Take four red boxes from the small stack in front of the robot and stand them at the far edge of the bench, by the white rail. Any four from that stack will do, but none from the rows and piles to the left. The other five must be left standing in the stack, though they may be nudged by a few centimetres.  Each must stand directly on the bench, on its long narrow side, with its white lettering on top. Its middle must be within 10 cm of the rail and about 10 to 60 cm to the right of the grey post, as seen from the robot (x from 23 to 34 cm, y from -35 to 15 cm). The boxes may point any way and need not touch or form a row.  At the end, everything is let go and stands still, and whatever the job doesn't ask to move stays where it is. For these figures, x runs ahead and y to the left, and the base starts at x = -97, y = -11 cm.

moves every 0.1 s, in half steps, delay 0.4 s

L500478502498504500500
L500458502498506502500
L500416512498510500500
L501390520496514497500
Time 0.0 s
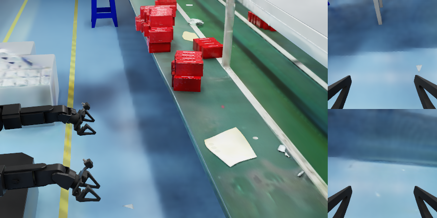C526 R437763601584555505516485402099e322738576 L413763736580555524519515403099e297737721

L506364527499514494500
L508356524499514494500
L508356515497516493500
L503360517497516495500
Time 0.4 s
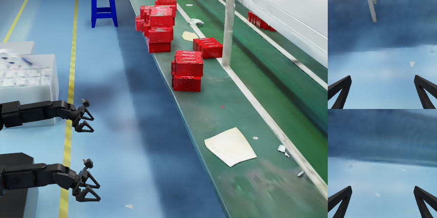C526 R437763601584555505515485402099e322738576 L411757734578560515512510401099e297737723

L499362516499516496500
L500362512499516496500
L498362510499516496500
L497364508499514496500
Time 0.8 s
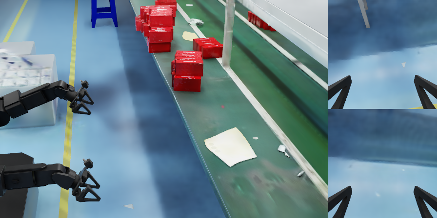C526 R437763601584555505515485402099e322738576 L411734736578562502500504400099e300733733

L493366507501506494500e543442570
L492368501503500492500e540436574
L487374492511504496500
L489372480507504495500
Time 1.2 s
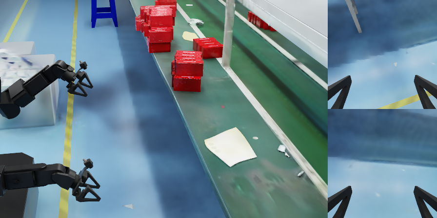C526 R437763601584555505515485402099e322738576 L410712736576564489487498401099e308726743

L488374478503502494500e526372608
L480378488513502496500
L479386482513502496500
L483392471507504495500e517354570
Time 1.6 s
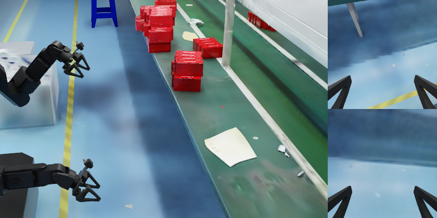C526 R437763601584555505516485402099e322738576 L408688736577563487487496401099e316714755

L483416479509504497500e508378552
L485434493511500498500
L491470490
L495490491e499478508
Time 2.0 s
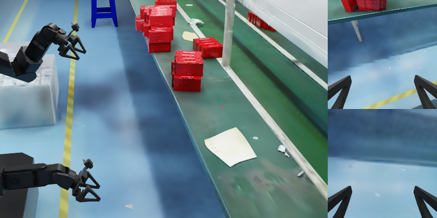C526 R437763601584555505515485402099e322738576 L405666732577562486486496401099e321690772

L497500495
L496496501
L498494502
L498494500
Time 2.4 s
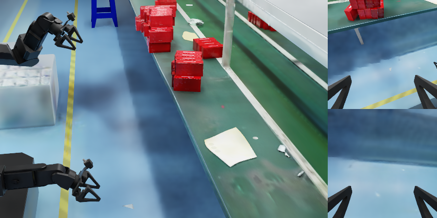C526 R437763601584555505515485402099e322738576 L403656730578562488486499401099e323675778

L498496500
hold
hold
hold
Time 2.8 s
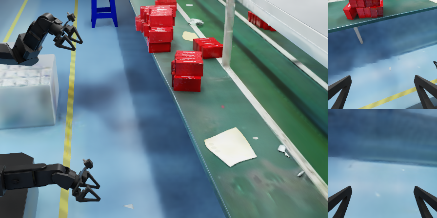C526 R437763601584555505515485402099e322738576 L403656730577562488486499401099e323674779

hold
B505499501
B510498502
B514496502
B518495501
B520495501
B520495501
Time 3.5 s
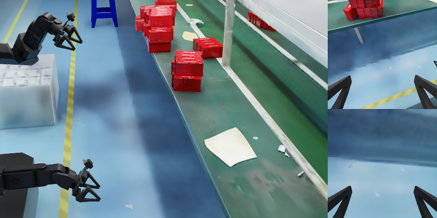C526 R437763601584555505515485402099e322738576 L403656730578562489485500401099e323674779

B520495501
B520495501
B520494502
B520494502
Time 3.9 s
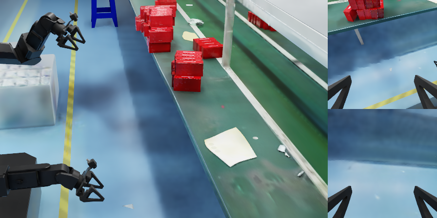C526 R441763601584555505516485402099e326738576 L407656730578562489486500401099e327674779

B520494502
B520495501
B520495501
B520495501
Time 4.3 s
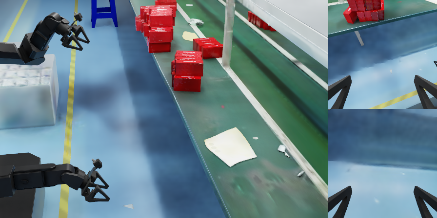C526 R446763601584555505516485402099e331738576 L411656730578562489486500401099e331674778

B519495502
B519495502
B519495502
B520494501
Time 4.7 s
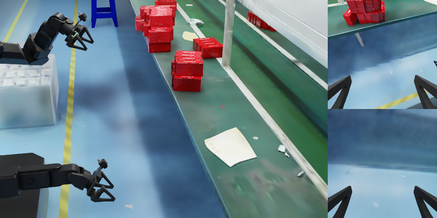C526 R451763601584555505516485402099e336738576 L416656730578562489486500401099e336674778

B520494501
B520494501
B520495501
B520495502
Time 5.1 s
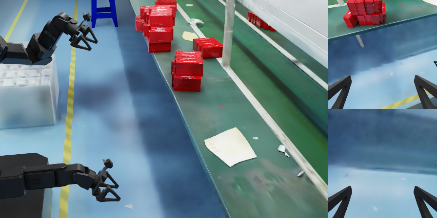C526 R456763601584555506516485402099e341738576 L421656730578562489486500401099e340674778

B520495502
B520495502
B520494501
B520494501
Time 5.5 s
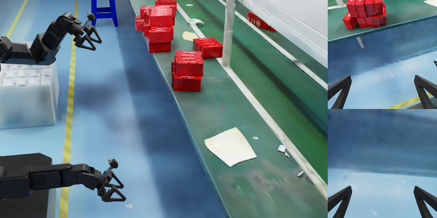C526 R461763601583555506516485402099e346738575 L426656730578562490487500401099e345674778

B520494501
B520495501
B520495502
B519495502
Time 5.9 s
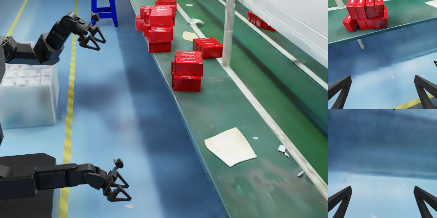C526 R466763602583555506517485403099e352738575 L430656730578562490487500401099e350674778

B519495502
B519495501
B520495501
B520495502
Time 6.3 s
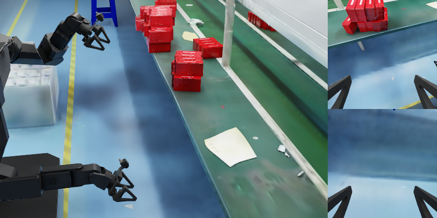C526 R471763602583555506517485403099e357738575 L435656730578562490487500401099e354674778

B520494502
B520494502
B520494501
B520495501
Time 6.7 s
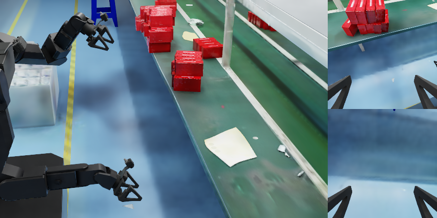C526 R476763602583555506517485403099e362738575 L440656730578562490487500401099e359674777

B520495501
B520495502
B520495502
B520494501
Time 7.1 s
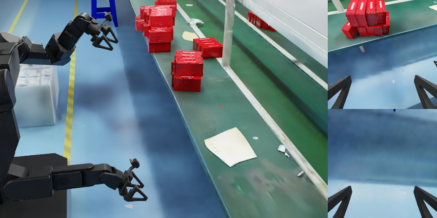C526 R481763602583555507518485403099e367738575 L444656730578562490488500401099e363674777

B520494501
B520494501
B520495502
B519495502
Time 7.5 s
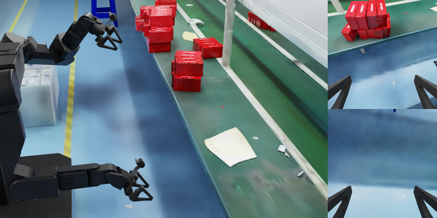C526 R486763602583555507518485403099e372738575 L449656730578562491488500401099e368674777

B519495501
B519495501
B520495502
B520495502
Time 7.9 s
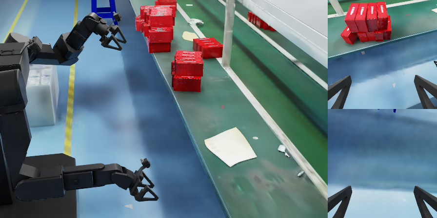C526 R491763602583555507518485403099e377738575 L454656730578562491488500401099e373674777

B520494502
B520494502
B520494501
B520495501
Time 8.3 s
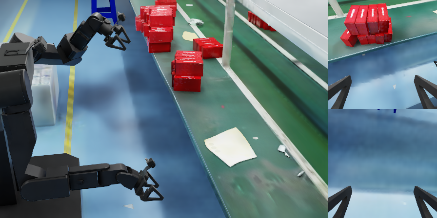C526 R496763603583555507518485403099e382738575 L459656730578562491488500401099e377674777

B520495501
B520495501
B520495502
B520494502
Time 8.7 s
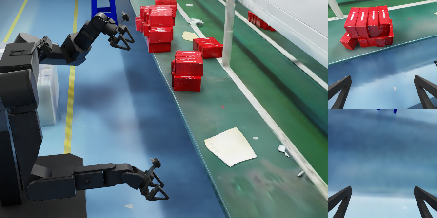C526 R501763603583555508519485403099e387738574 L463656731578562491489500401099e382674777

B519494501
B519494501
B519495502
B520495502
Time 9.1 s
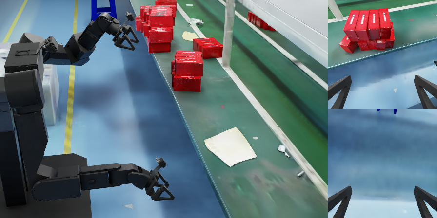C526 R506763603583555508519485403099e393738574 L468656731578562491489500401099e387674777

B520495502
B520495501
B520495501
B520494501
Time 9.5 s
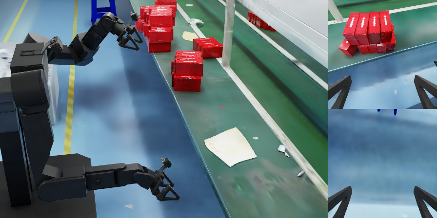C526 R511763603583555508519485403099e398738574 L473656731578562492489500401099e391674777

B520494502
B520494502
B520495501
B520495501
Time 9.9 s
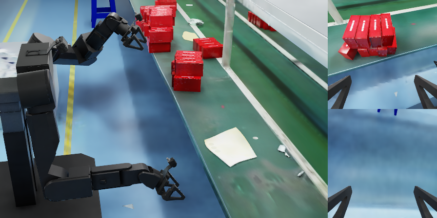C526 R516763604583555508519485403099e403738574 L478656731578562492489500401099e396674777

B520495501
B520495502
B520495502
B519494502
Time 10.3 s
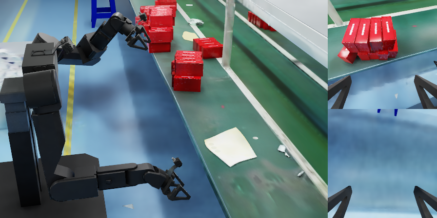C526 R522763604583555508519485403099e408738574 L482656731578562492490500401099e400674777

B519494501
B519494501
B520495501
B520495502
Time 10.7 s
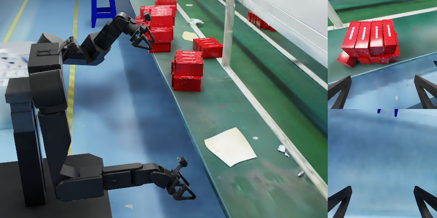C526 R527763604583555509520485403099e413738574 L487656731578562492490500401099e405674777

B520495502
B520495502
B520495501
B515496501
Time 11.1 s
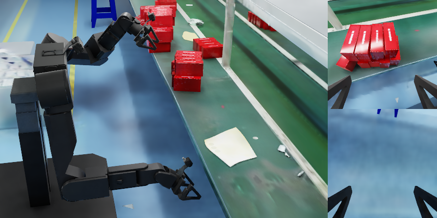C526 R532763604583555509520485403099e418738574 L492656731578562492490500400099e410674777

B510497501
B505498500
hold
hold
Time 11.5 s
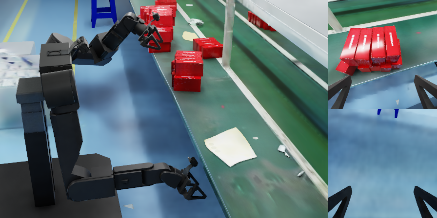C526 R537763605583555509520485403099e423738574 L496656732578562493490500400099e414674777

hold
L501530496500498508500
L502560490500496516500
L501570488502496521500e497484505
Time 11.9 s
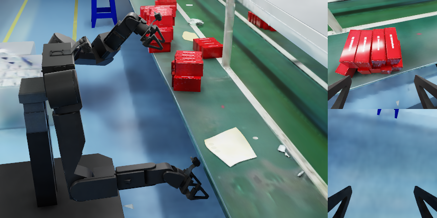C526 R538763605583555509520485403099e425738574 L498656732578562493490500400099e416674777

L500578484501498523500e497482505
L496572489504498521500
L497550493503496515500
L497538493502498511500e501478504
L510530494501500506500e503472507
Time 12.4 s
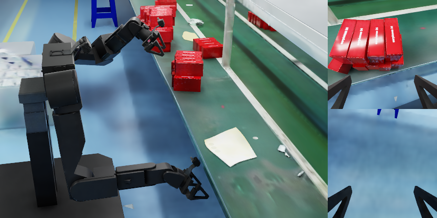C526 R538763605583555509520485403099e425738574 L499665730572569494493499400099e416673777

L516518503
L521510509
L519516506e505476503
L518514504e505468505
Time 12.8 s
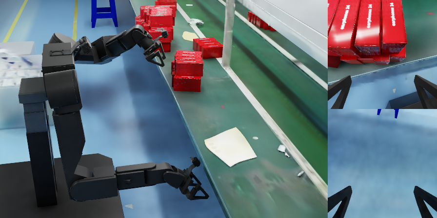C526 R538763605583555509520485403099e425738574 L499675728565576495494499400099e417671777

L512508509
L511508515
L512514509
L511512506e503474503
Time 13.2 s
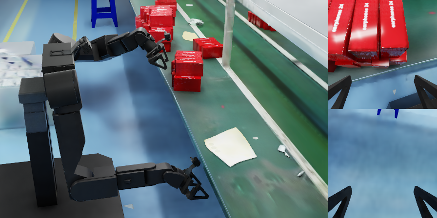C526 R538763605583555509520485403099e425738574 L503677727565576495493499400099e418668777

L507510506e501472504
L501500513
L501498515
L502500511
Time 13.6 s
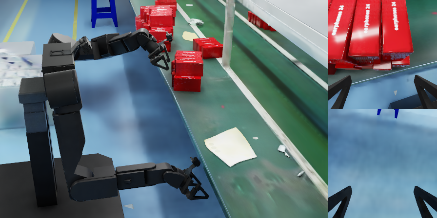C526 R538763605583555509520485403099e425738574 L505679727565576495494499400099e419665778

L502500511
L502500511
L501500506
hold
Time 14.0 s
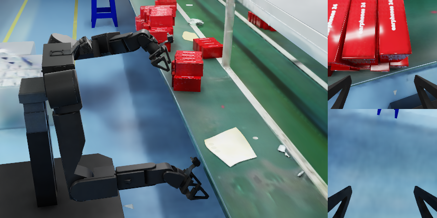C526 R538763605583555509520485403099e425738574 L505679727565576495493499400099e420663778

hold
hold
L506502499
L514506501
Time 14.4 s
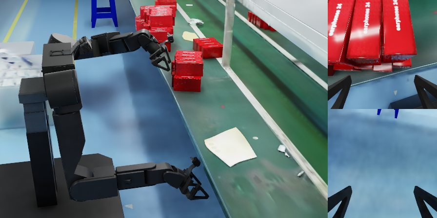C526 R538763605583555509520485403099e425738574 L505679728565576496494499400099e419663778

L521506498
L526506495e522484495
L531502488e528482492
L532498486
L534500487
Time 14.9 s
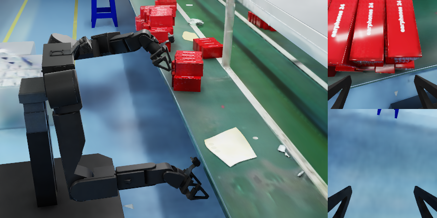C526 R538763605583555509520485403099e425738574 L507680729565576497496500400099e420662778

L534502485
L534498487
L535498489e531488488
L523498489e520484492
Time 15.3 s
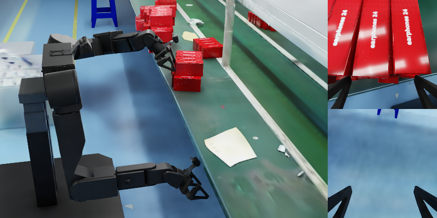C526 R538763605583555509520485403099e425738574 L512680730565576498496500400099e422660777

L506498489
L501500488500502502460
L501498488500502502460
L501498488498502500460
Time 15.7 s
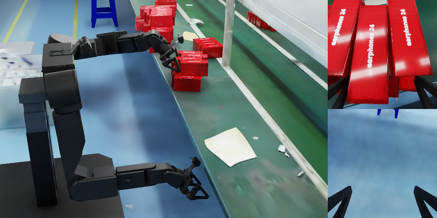C526 R538763605583555509520485403099e425738574 L517681730565576498496500400099e426660776

L501498486498504500460
L501500488498504502460
L501500488498502502460
L500500490500502500460
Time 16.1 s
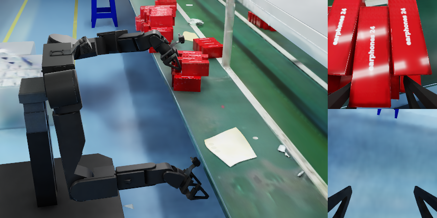C526 R538763605583555509520485403099e425738574 L518681730565576498497501400057e427658776

L499500494500502500460
hold
hold
L498488498
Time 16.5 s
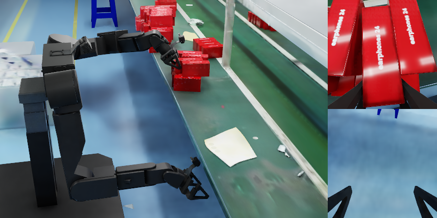C526 R538763605583555509520485403099e425738574 L518681729565576498496500400041e427658776

L499476496
L499462494
L503452495
L502462498
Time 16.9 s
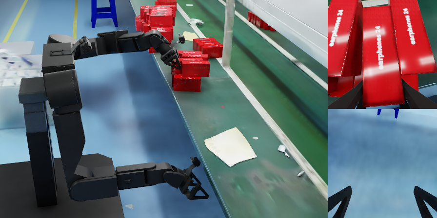C526 R538763605583555509520485403099e425738574 L518681729564576497496500400041e428658775

L502478500e500480502
L502488502e498484502
L501488506
L498490508
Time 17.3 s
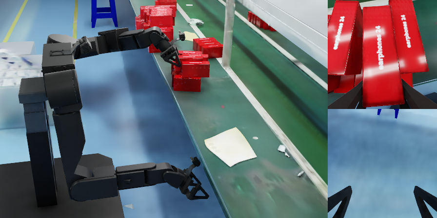C526 R538763605583555509520485403099e425738574 L517676727563577497495500400041e429656775

L498492508
L499492504
L499494504
L499496504
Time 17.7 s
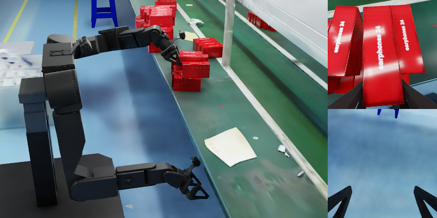C526 R538763605583555509520485403099e425738574 L518675727564577496495499400041e429655775

L499498504
L499498504
hold
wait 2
L500474502
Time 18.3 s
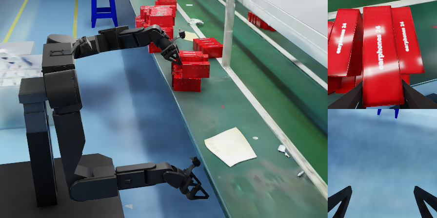C526 R538763605583555509520485403099e425738574 L518674727564576497495500400041e429654775

L499448504
L505418507
L508410508
L534432487e533446483
L553458463e556450469
L552488452502498502490
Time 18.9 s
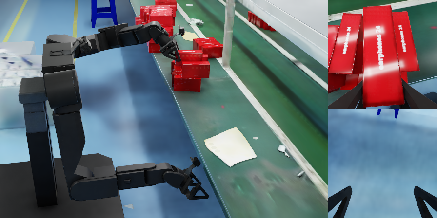C526 R538763605583555509520485403099e425738574 L517669727564577497494501400041e429651775

L551502448
L556504451
L562500444e564470451
L544500461e543468464
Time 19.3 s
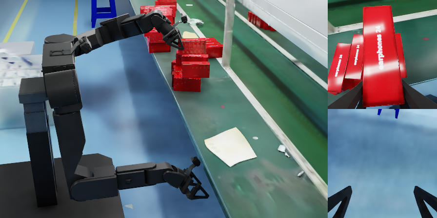C526 R539763606583555509521485403099e425738575 L521657725565576498496501400041e434642772

L540498466500496502490
L550502458
L562508440
L545502453
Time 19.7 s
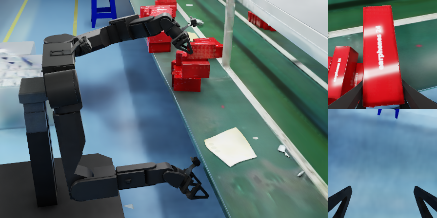C526 R539763606583555509521485403099e425738575 L530658714565576498496500400041e445639765

L543500463e538478457
L552498460500494498490e542476450
L561498448
L543502452
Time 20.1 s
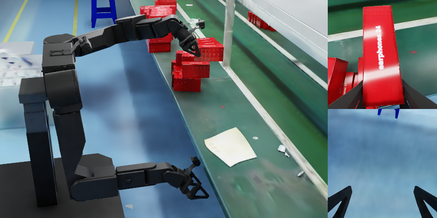C526 R539763606583555509521485403099e425738575 L538658706564577497496500400041e453636757

L541504462
L549502462
L561502446500496502490
L543502454
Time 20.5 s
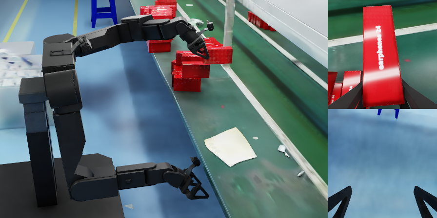C526 R539763606583555509521485403099e425738575 L546658698565576498498500400041e461633749

L544506461500496500490
L549510462500494500490
L558518449500494500490
L539516455
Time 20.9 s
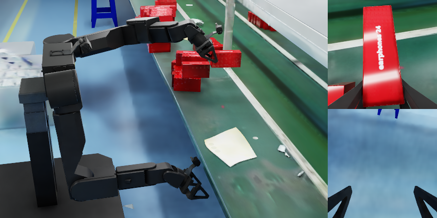C526 R539763605583555509521485403099e425738574 L554659689564577499498499400041e467633739

L534534465
L540550468
L545566461501494506490
L527564463500496508490
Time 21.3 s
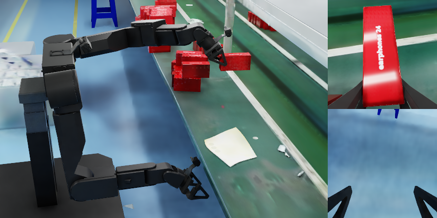C526 R539763605583555509521485403099e425738574 L563659681565576500500499400041e473632728

L520570476501498506490
L520578484
L521598486499496506490
L511582478498498508490
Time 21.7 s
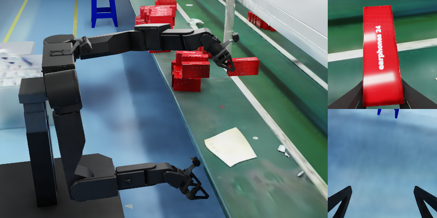C526 R539763605583555509520485403099e425738574 L570663674566575500501500400041e477634719

L502576480501500506490
L502572490
L501580494
L497584493498498508490
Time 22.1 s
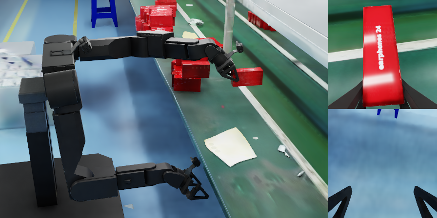C526 R538763605583555509520485403099e425738574 L574674672566575501502500400041e479640714

L498562491499498506490e503544488
L498546489e503536488
L495546485495500505490
L495544487497502505490
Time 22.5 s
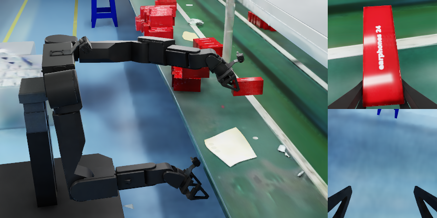C526 R538763605583555509520485403099e425738574 L575683671566575501502500400041e480646712

L497540487
L496536491
L496538491
L496542489
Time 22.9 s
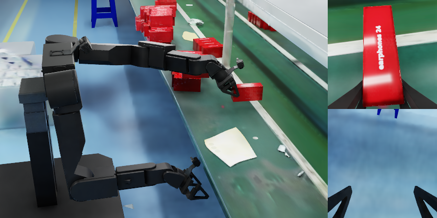C526 R538763605583555509520485403099e425738574 L575689671566575502502501400041e480650712

L496538491
L496530489
L496524489
L496522489499498504525
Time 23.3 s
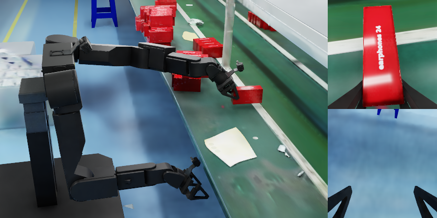C526 R538763605583555509520485403099e425738574 L575692671566575502502501400041e480652711

L496522489499500504525
L495522487499500504523
L496522491497500503505
L497514497
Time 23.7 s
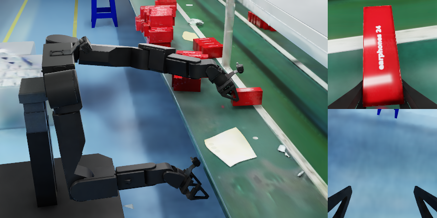C526 R538763605583555509520485403099e425738574 L575693671566575502502501400041e480653711

L500504502
hold
hold
hold
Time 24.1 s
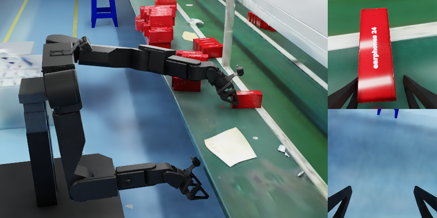C526 R538763605583555509520485403099e425738574 L575696670565576501502500400064e480654710

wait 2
L495486505500500500516
L490472508500500500516
L483442502500502498509
L478418505
L478396507502502492500
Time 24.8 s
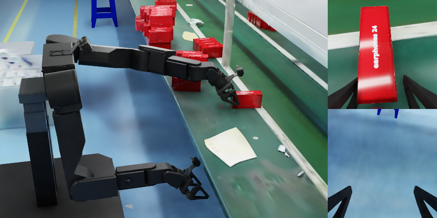C526 R538763605583555509520485403099e425738574 L574696670564577501502500400067e480654711

L475394503502504492500
L456410521501504494500
L442418542501502494500
L439430554503504495500
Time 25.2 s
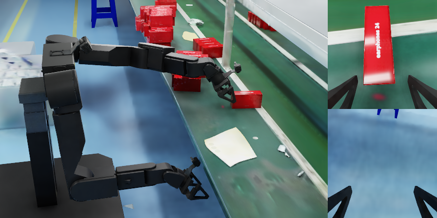C526 R538763605583555509520485403099e425738574 L570690670562578501503499400079e479652714

L445436547503504495500
L445442535503506495500e470478563
L445446537503506495500e466480560
L444450541
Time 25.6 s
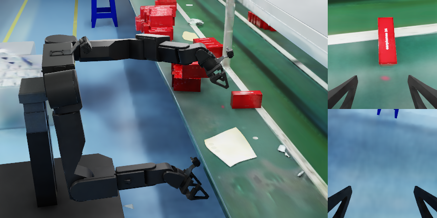C526 R538763605583555509520485403099e425738574 L562677676563578501504499400079e476645724

L443448545
L441450544501504494500
L439458544501504494500
L437466545e450466559
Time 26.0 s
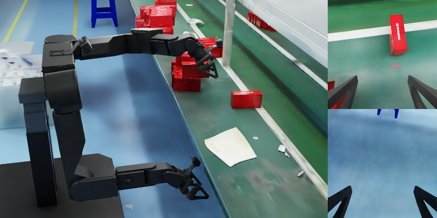C526 R538763605583555509520485403099e425738574 L552670684563578502503500400079e470642736

L437470545e446464558
L436472549505502495500
L434488549
L432494547
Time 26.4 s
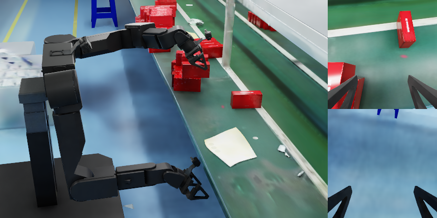C526 R538763605583555509520485403099e425738574 L541665693563578501503499400079e463639747

L432492549
L432490547
L435488545e430480548
L440486538e433478543
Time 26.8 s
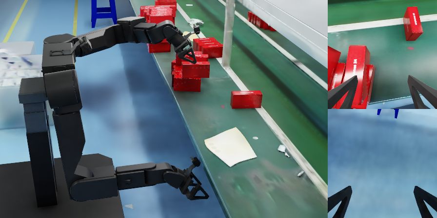C526 R538763605583555509520485403099e425738574 L530662703564577501503500400079e453636758

L451482538505502497500
L461490526
L485502511
L502506502
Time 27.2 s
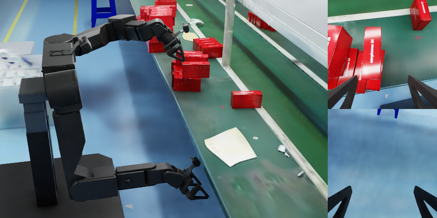C526 R538763605583555509520485403099e425738574 L519663712563577501503499400079e442636766

L508512500
L512516503
L512520503e503496497
L511520498e505494497
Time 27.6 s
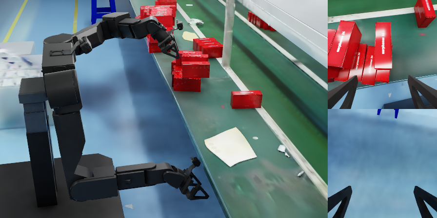C526 R538763605583555509520485403099e425738574 L515661717565576502502500400079e436635770

L509516498
L513508499
L508508500
L502508500
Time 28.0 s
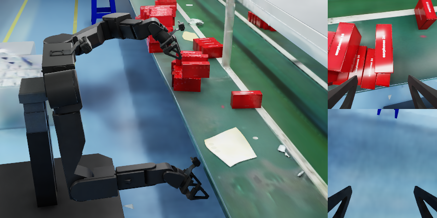C526 R538763605583555509520485403099e425738574 L517664717565576501503500400079e436635770

L498510498
L498508498
L498510498
L498508498
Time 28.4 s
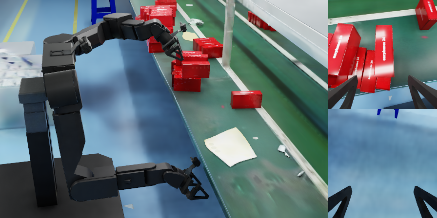C526 R538763605583555509520485403099e425738574 L519664717565576502503500400079e437635770

L498506498
L498504498
hold
hold
hold
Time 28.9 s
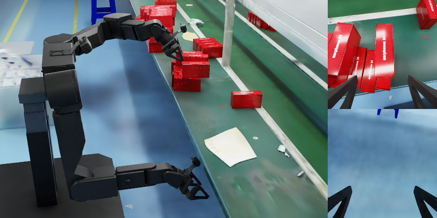C526 R538763605583555509520485403099e425738574 L519665717565576502502500400079e437635770

hold
L511516496
L524534495498500500500
L533550497
L536550504
L537540508
L533534507
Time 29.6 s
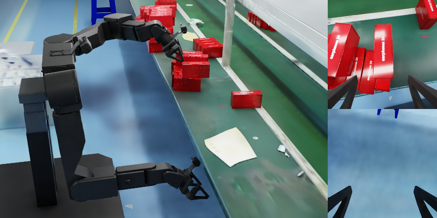C526 R538763605583555509520485403099e425738574 L520667717565576501502500400079e438636769

L525526508
L515512507
L507500508
L505494507500500498460
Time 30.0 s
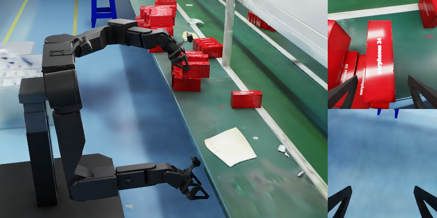C526 R538763605583555509520485403099e425738574 L526676716564577500501499400079e442641767

L503494505500500498460
L503496507500498498460
L502494509500498498460
L503496507500498498461
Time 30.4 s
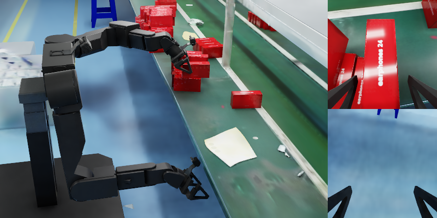C526 R538763605583555509520485403099e425738574 L529679716564577500501499400072e444643766

L501496506500498498461
L501496504500498498461
hold
hold
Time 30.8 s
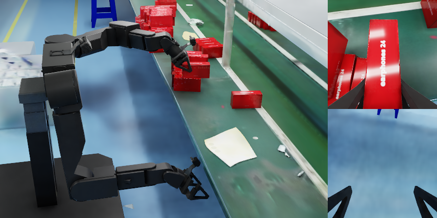C526 R538763605583555509520485403099e425738574 L529679716564577500501499400040e444643766

L500486500
L500474500
L500460500
L502448500
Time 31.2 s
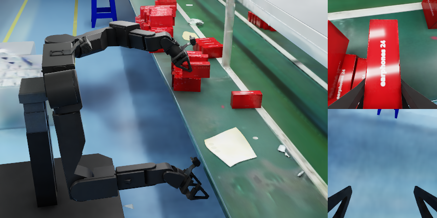C526 R538763605583555509520485403099e425738574 L529679716564576501502500400040e444643766

L506450501
L506464499
L502478500
L502480498
L502480498
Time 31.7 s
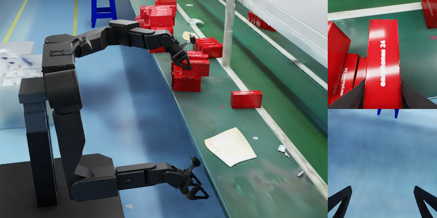C526 R538763605583555509520485403099e425738574 L528676717564577501502500400040e443642766

L502480498
L502482500
L502488500
L500494500
hold
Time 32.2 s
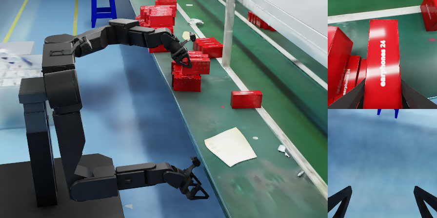C526 R538763605583555509520485403099e425738574 L529674717564577501502500400040e443641766

hold
L521498488
L544498475
L564500461500498500490
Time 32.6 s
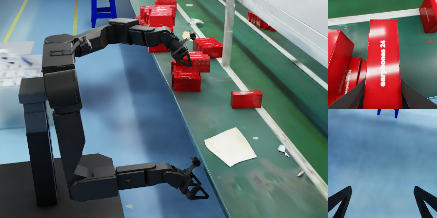C526 R538763605583555509520485403099e425738574 L529673717565576501502500400040e444640766

L569500458
L569504464502496502490
L571504469
L572504469
L571506469504496501490
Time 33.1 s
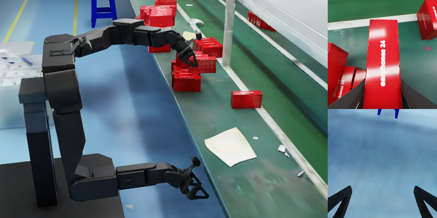C526 R539763605583555509521485403099e425738574 L537672712565576501503499400040e450639761

L545506483
L545506481e532510458
L557504476502496498490e538510447
L569512464498494502490
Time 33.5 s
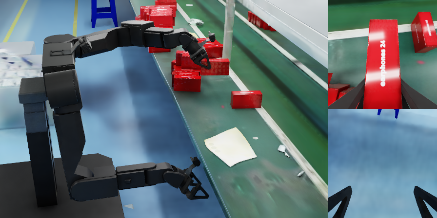C526 R539763605583555509521485403099e425738574 L550672705564577501504498400040e460639751

L541520470
L539532482
L547544482
L557556476501494504490
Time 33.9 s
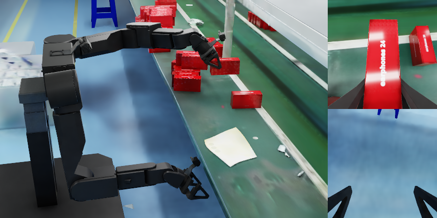C526 R539763605583555509521485403099e425738574 L561670701565576504506500400040e467638742

L535580471501496506490
L518590485501498506490
L504590499501498506490
L503576505
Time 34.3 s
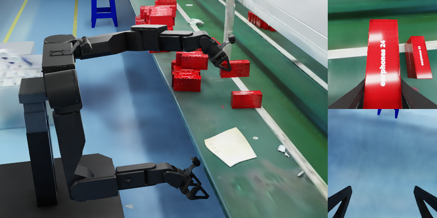C526 R539763605583555509520485403099e425738574 L570671696566575505507500400040e472639732

L501556496
L498548489
L496546489e503534495
L495548493e500536498
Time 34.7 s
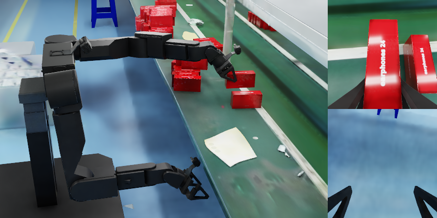C526 R538763605583555509520485403099e425738574 L575682693565576505509499400040e476644725

L492550490497502505490
L494542490
L496536491
L495538493
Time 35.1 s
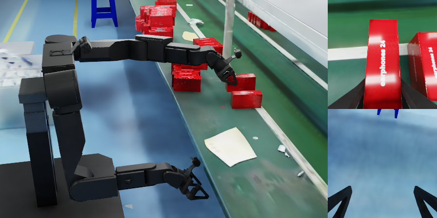C526 R538763605583555509520485403099e425738574 L576686693566575507509500400040e476647724

L495536493
L495530493
L495524493
L496522491502502502526
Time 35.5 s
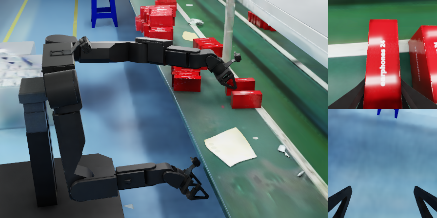C526 R538763605583555509520485403099e425738574 L575690693565576505509499400040e476650725

L496522491502502502526
L496520491500502502524
L497514495502500502506
L496508499
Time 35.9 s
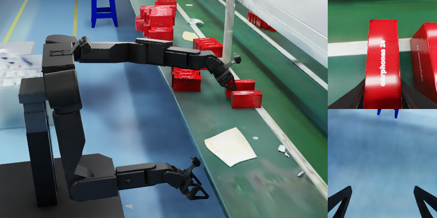C526 R538763605583555509520485403099e425738574 L575691693565576506509499400040e476651724

hold
hold
hold
hold
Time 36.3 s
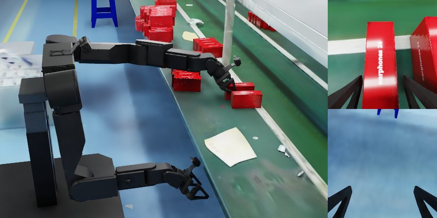C526 R538763605583555509520485403099e425738574 L575694692565576505508500400064e476652724

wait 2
L495488503
L490474508
L483444504
L478420507
L477392513502502492535
L473386510500502492535
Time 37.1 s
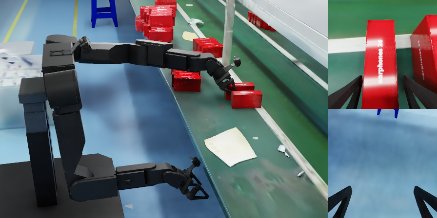C526 R538763605583555509520485403099e425738574 L574694692563577506509500400064e476652724

L463412527499506494522
L456434544499508494500
L450448559499506496500
L467454538e470494551
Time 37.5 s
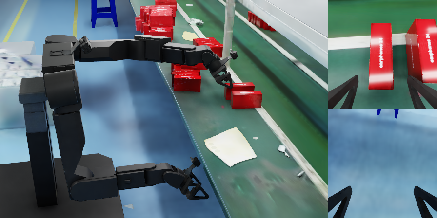C526 R538763605583555509520485403099e425738574 L569684692562578506509500400086e474647729

L469448528499506494500e470494545
L461452530497508495500
L446458551498506498500
L462462551
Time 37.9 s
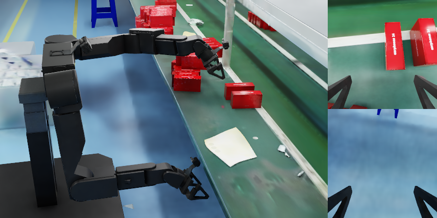C526 R538763605583555509520485403099e425738574 L561676701563578505506501400099e468644740

L463458539499506496500
L457450538497508495500
L448442552497506493500
L463448547499502494500
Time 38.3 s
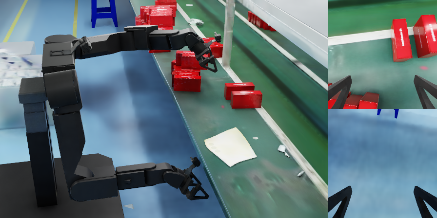C526 R538763605583555509520485403099e425738574 L553672708563578503504501400099e462643749

L460456540499504494500
L452460541499508496500
L443460555499506496500
L460464551499500494500
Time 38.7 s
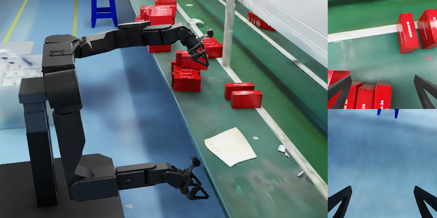C526 R538763605583555509520485403099e425738574 L545668716563578500500500400099e453643758

L458468540499504494500
L450474540499506496500
L442476559499504496500
L457480548
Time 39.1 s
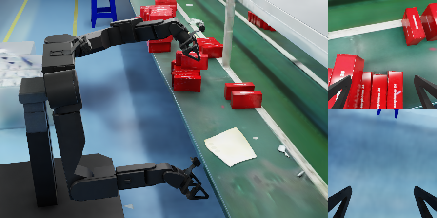C526 R538763605583555509520485403099e425738574 L537666725563578499497500400099e444642766

L458486542498502498500
L450490540498506500500
L440492558498504498500
L454492551
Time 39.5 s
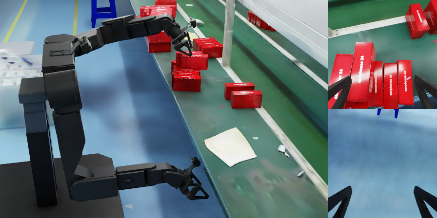C526 R538763605583555509520485403099e425738574 L529663733564577497494501400099e433642773

L456494543
L453492537498506500500
L449492546
L462490543
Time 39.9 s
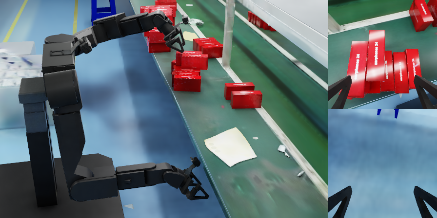C526 R538763605583555509520485403099e425738574 L520662742564577495492501400099e422642778

L491504514
L511514496
L517518496
L519514498
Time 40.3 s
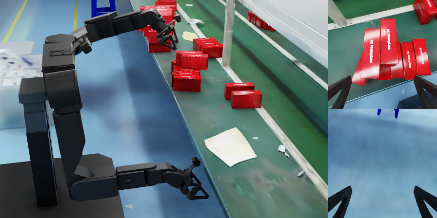C526 R539763605583555509520485403099e425738574 L513662750564577494490500401099e412643781

L516514500
L514514503
L514512503
L514512501
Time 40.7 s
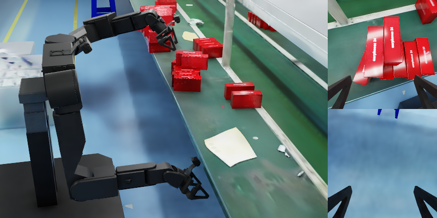C526 R539763605583555509521485403099e425738574 L513663750565576493490500401099e411643781

L514514501
L508510502
L503506503
L501502504
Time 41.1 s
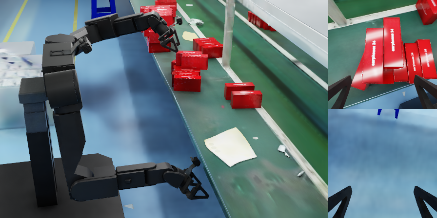C526 R539763605583555509521485403099e425738574 L516665750565576493490500401099e413644781

L501502504
L501502504
L501502504
L501502504
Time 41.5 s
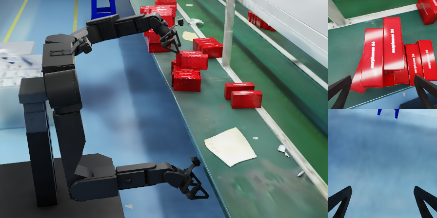C526 R539763605583555509521485403099e425738574 L517667750564576493490500401099e414644780

hold
hold
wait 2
L509508496
L518518494500502500500
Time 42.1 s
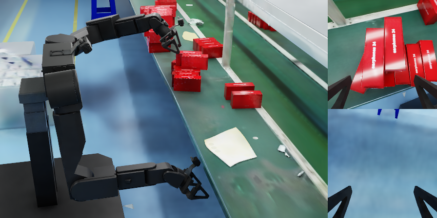C526 R539763605583555509521485403099e425738574 L517667751564576493490500401099e414645780

L525528491
L526530492
L526530495
L528530496
L528530496
L526528495
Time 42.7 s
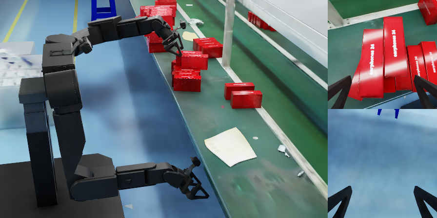C526 R539763605583555509521485403099e425738574 L520671750564576493489500401099e417646780

L515518495
L507506497
hold
L502496498500500498460
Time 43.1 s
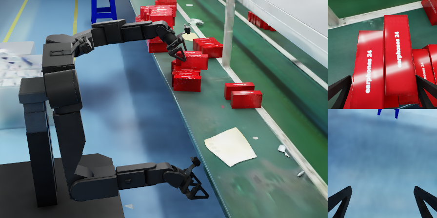C526 R539763605583555509521485403099e425738574 L526677749564576493489500401099e421648778

L502496498500500498460
L500498498500500500460
L500496498500500500460
L501496496500500500460
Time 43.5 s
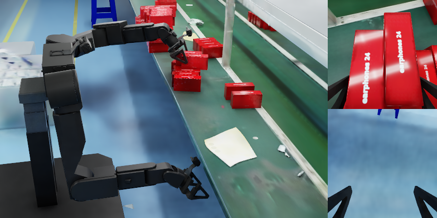C526 R539763605583555509521485403099e425738574 L527679749564576493489500401092e422648778

L502496498500500498460
L500496498
hold
L500486498
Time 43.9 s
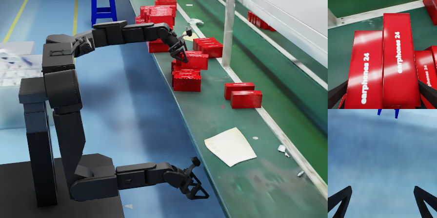C526 R539763605583555509521485403099e425738574 L527679749564576493489500401079e422648778

L500474498
L500460498
L500450498
L504452499
L506458499499500494490
L506470499
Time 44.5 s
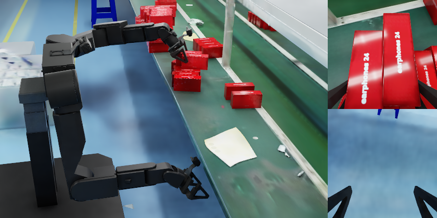C526 R539763605583555509521485403099e425738574 L527678749563577493489500401079e423648778

L506470501497500493490
L506470501497500493490
L505470503
L503474505
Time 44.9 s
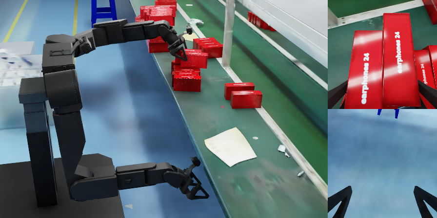C526 R539763605583555509521485403099e425738574 L526676749562578494489501401079e423647778

L502482502
L500494502
hold
L499498504
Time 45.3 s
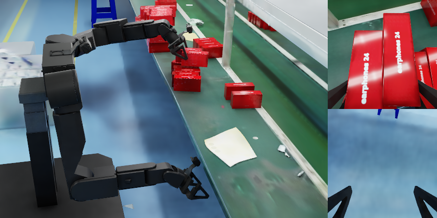C526 R539763605583555509521485403099e425738574 L527674748564577493489500401079e423647778

L500496502
hold
L521498488500496500490
L541500474500494500490
L561502456502494500490
L566506445502494502490
L564508451502492502490
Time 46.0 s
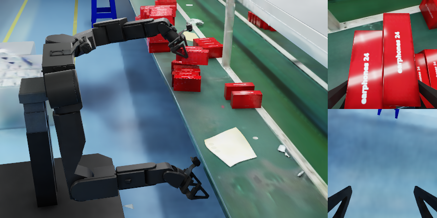C526 R539763606583555509521485403099e425738575 L527672749564576493490499401079e424646777

L565508459503492503490
L564508461503492503490
L566508460502490502490
L541508472502494502490
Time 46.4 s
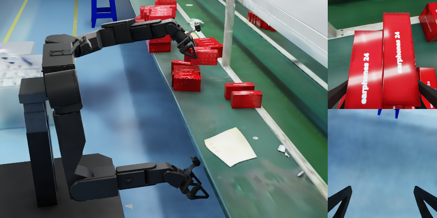C526 R539763606583555509521485403099e425738575 L538671742565576496496499400079e435646772

L541508472504494501490
L551506473504490501490e552506452
L566508461504490501490e566504435
L542508458
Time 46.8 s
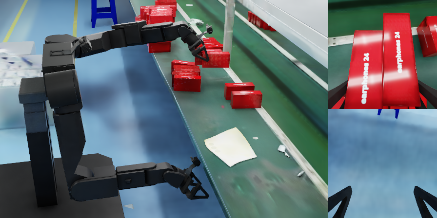C526 R539763606583555509521485403099e425738575 L550672733565576499501498400079e448645763

L535526473502494502490
L543538483502488502490
L553552475502488502490
L534572465503496505490
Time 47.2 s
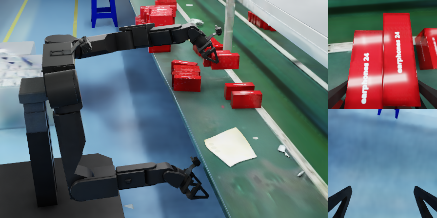C526 R539763606583555509521485403099e425738575 L559672727565576504506499400079e457645755

L514584483503500507490
L502594500502498509490
L499584504503498507490
L498560498503500505490
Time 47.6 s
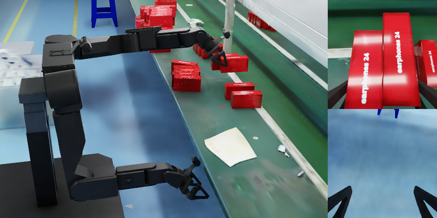C526 R539763605583555509520485403099e425738574 L568674722566574507512498401079e464646746

L498550491503502505490
L498548491503502505490
L496552491503502505490
L493550492503502505490
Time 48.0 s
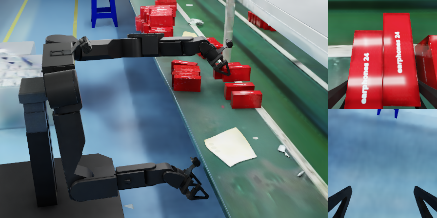C526 R538763605583555509520485403099e425738574 L570684722565575507513498401079e467651743

L494548490503502505490
L494544490503502505490
L493546492503502505490
L496542491503502505490e502528492
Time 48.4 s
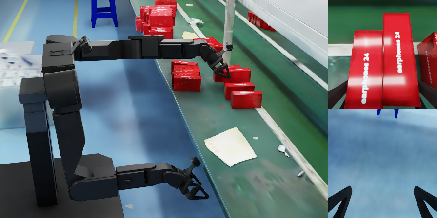C526 R538763605583555509520485403099e425738574 L571688722566575507513498401079e467653743

L494536490503502505490e502524492
L495532487
L494524489
L494522489
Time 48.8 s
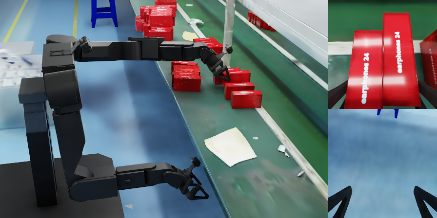C526 R538763605583555509520485403099e425738574 L571691722566575508513499401079e467655743

L496522489
L496518489
L498512491
L499504496
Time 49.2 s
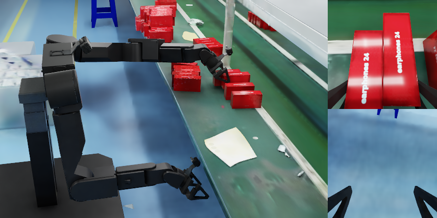C526 R538763605583555509520485403099e425738574 L571692722565575509514500401079e467656743

L498504498
L498504498
L498504498
L498504498
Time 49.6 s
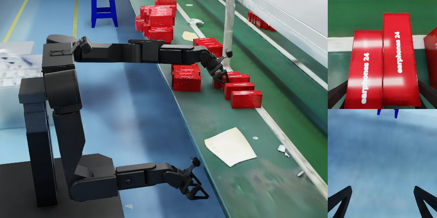C526 R538763605583555509520485403099e425738574 L570695721564576508513499401079e467657742

L498502498
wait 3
L498502498502500500521
L498502498500500502521
L500502498500500502520
hold
L501498506
L501498506
L501498506
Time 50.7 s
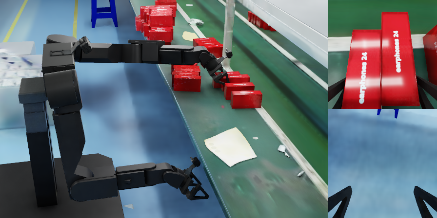C526 R538763605583555509520485403099e425738574 L570695720564576508513500401097e467658742

L497486505
L494472507
L489450506
L486428499
L483396502502502492500
L478386505502502492500
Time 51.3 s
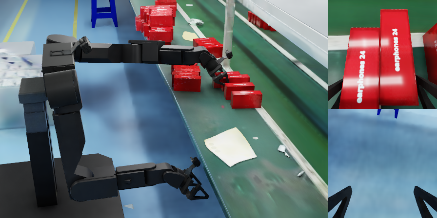C526 R538763605583555509520485403099e425738574 L570696720563577508513500401099e467657742

L477388501502502492500
L477396501501502494500
L484420500
L489436504e492480510
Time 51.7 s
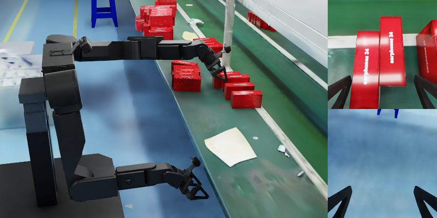C526 R538763605583555509520485403099e425738574 L566686719562578508513500401099e466653744

L492462507e494492509
L499472506499500494500
L499484506
L497484505
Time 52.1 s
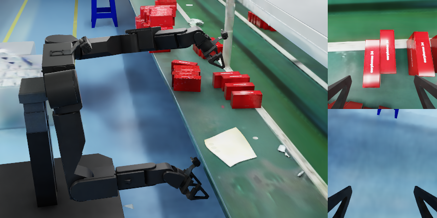C526 R538763605583555509520485403099e425738574 L562672718562578508512501401099e464646747

L496484507
L497484505
L498486508
L499490504
L500490502
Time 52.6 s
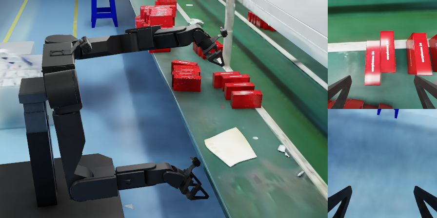C526 R538763605583555509520485403099e425738574 L562670718563577508512501401099e464646747

L502492500
L502492502
L502494502
L502494502
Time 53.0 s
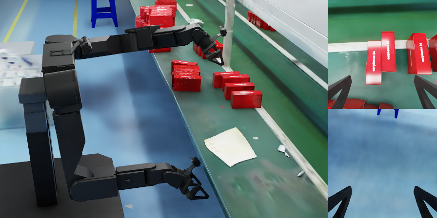C526 R538763605583555509520485403099e425738574 L561669719563577508512500401099e463646748

hold
hold
hold
hold
hold
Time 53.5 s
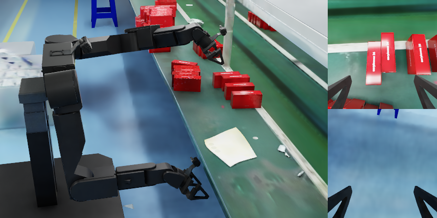C526 R538763605583555509520485403099e425738574 L562668719564576508512500401099e463645748

hold
hold
hold
hold
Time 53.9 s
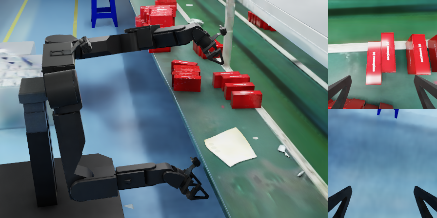C526 R538763605583555509520485403099e425738574 L562668719564576508512500401099e463645748

hold
hold
hold
hold
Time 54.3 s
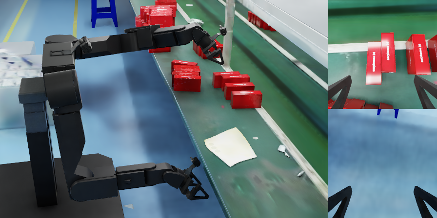C526 R538763605583555509520485403099e425738574 L562668719564576508512500401099e463645748

done
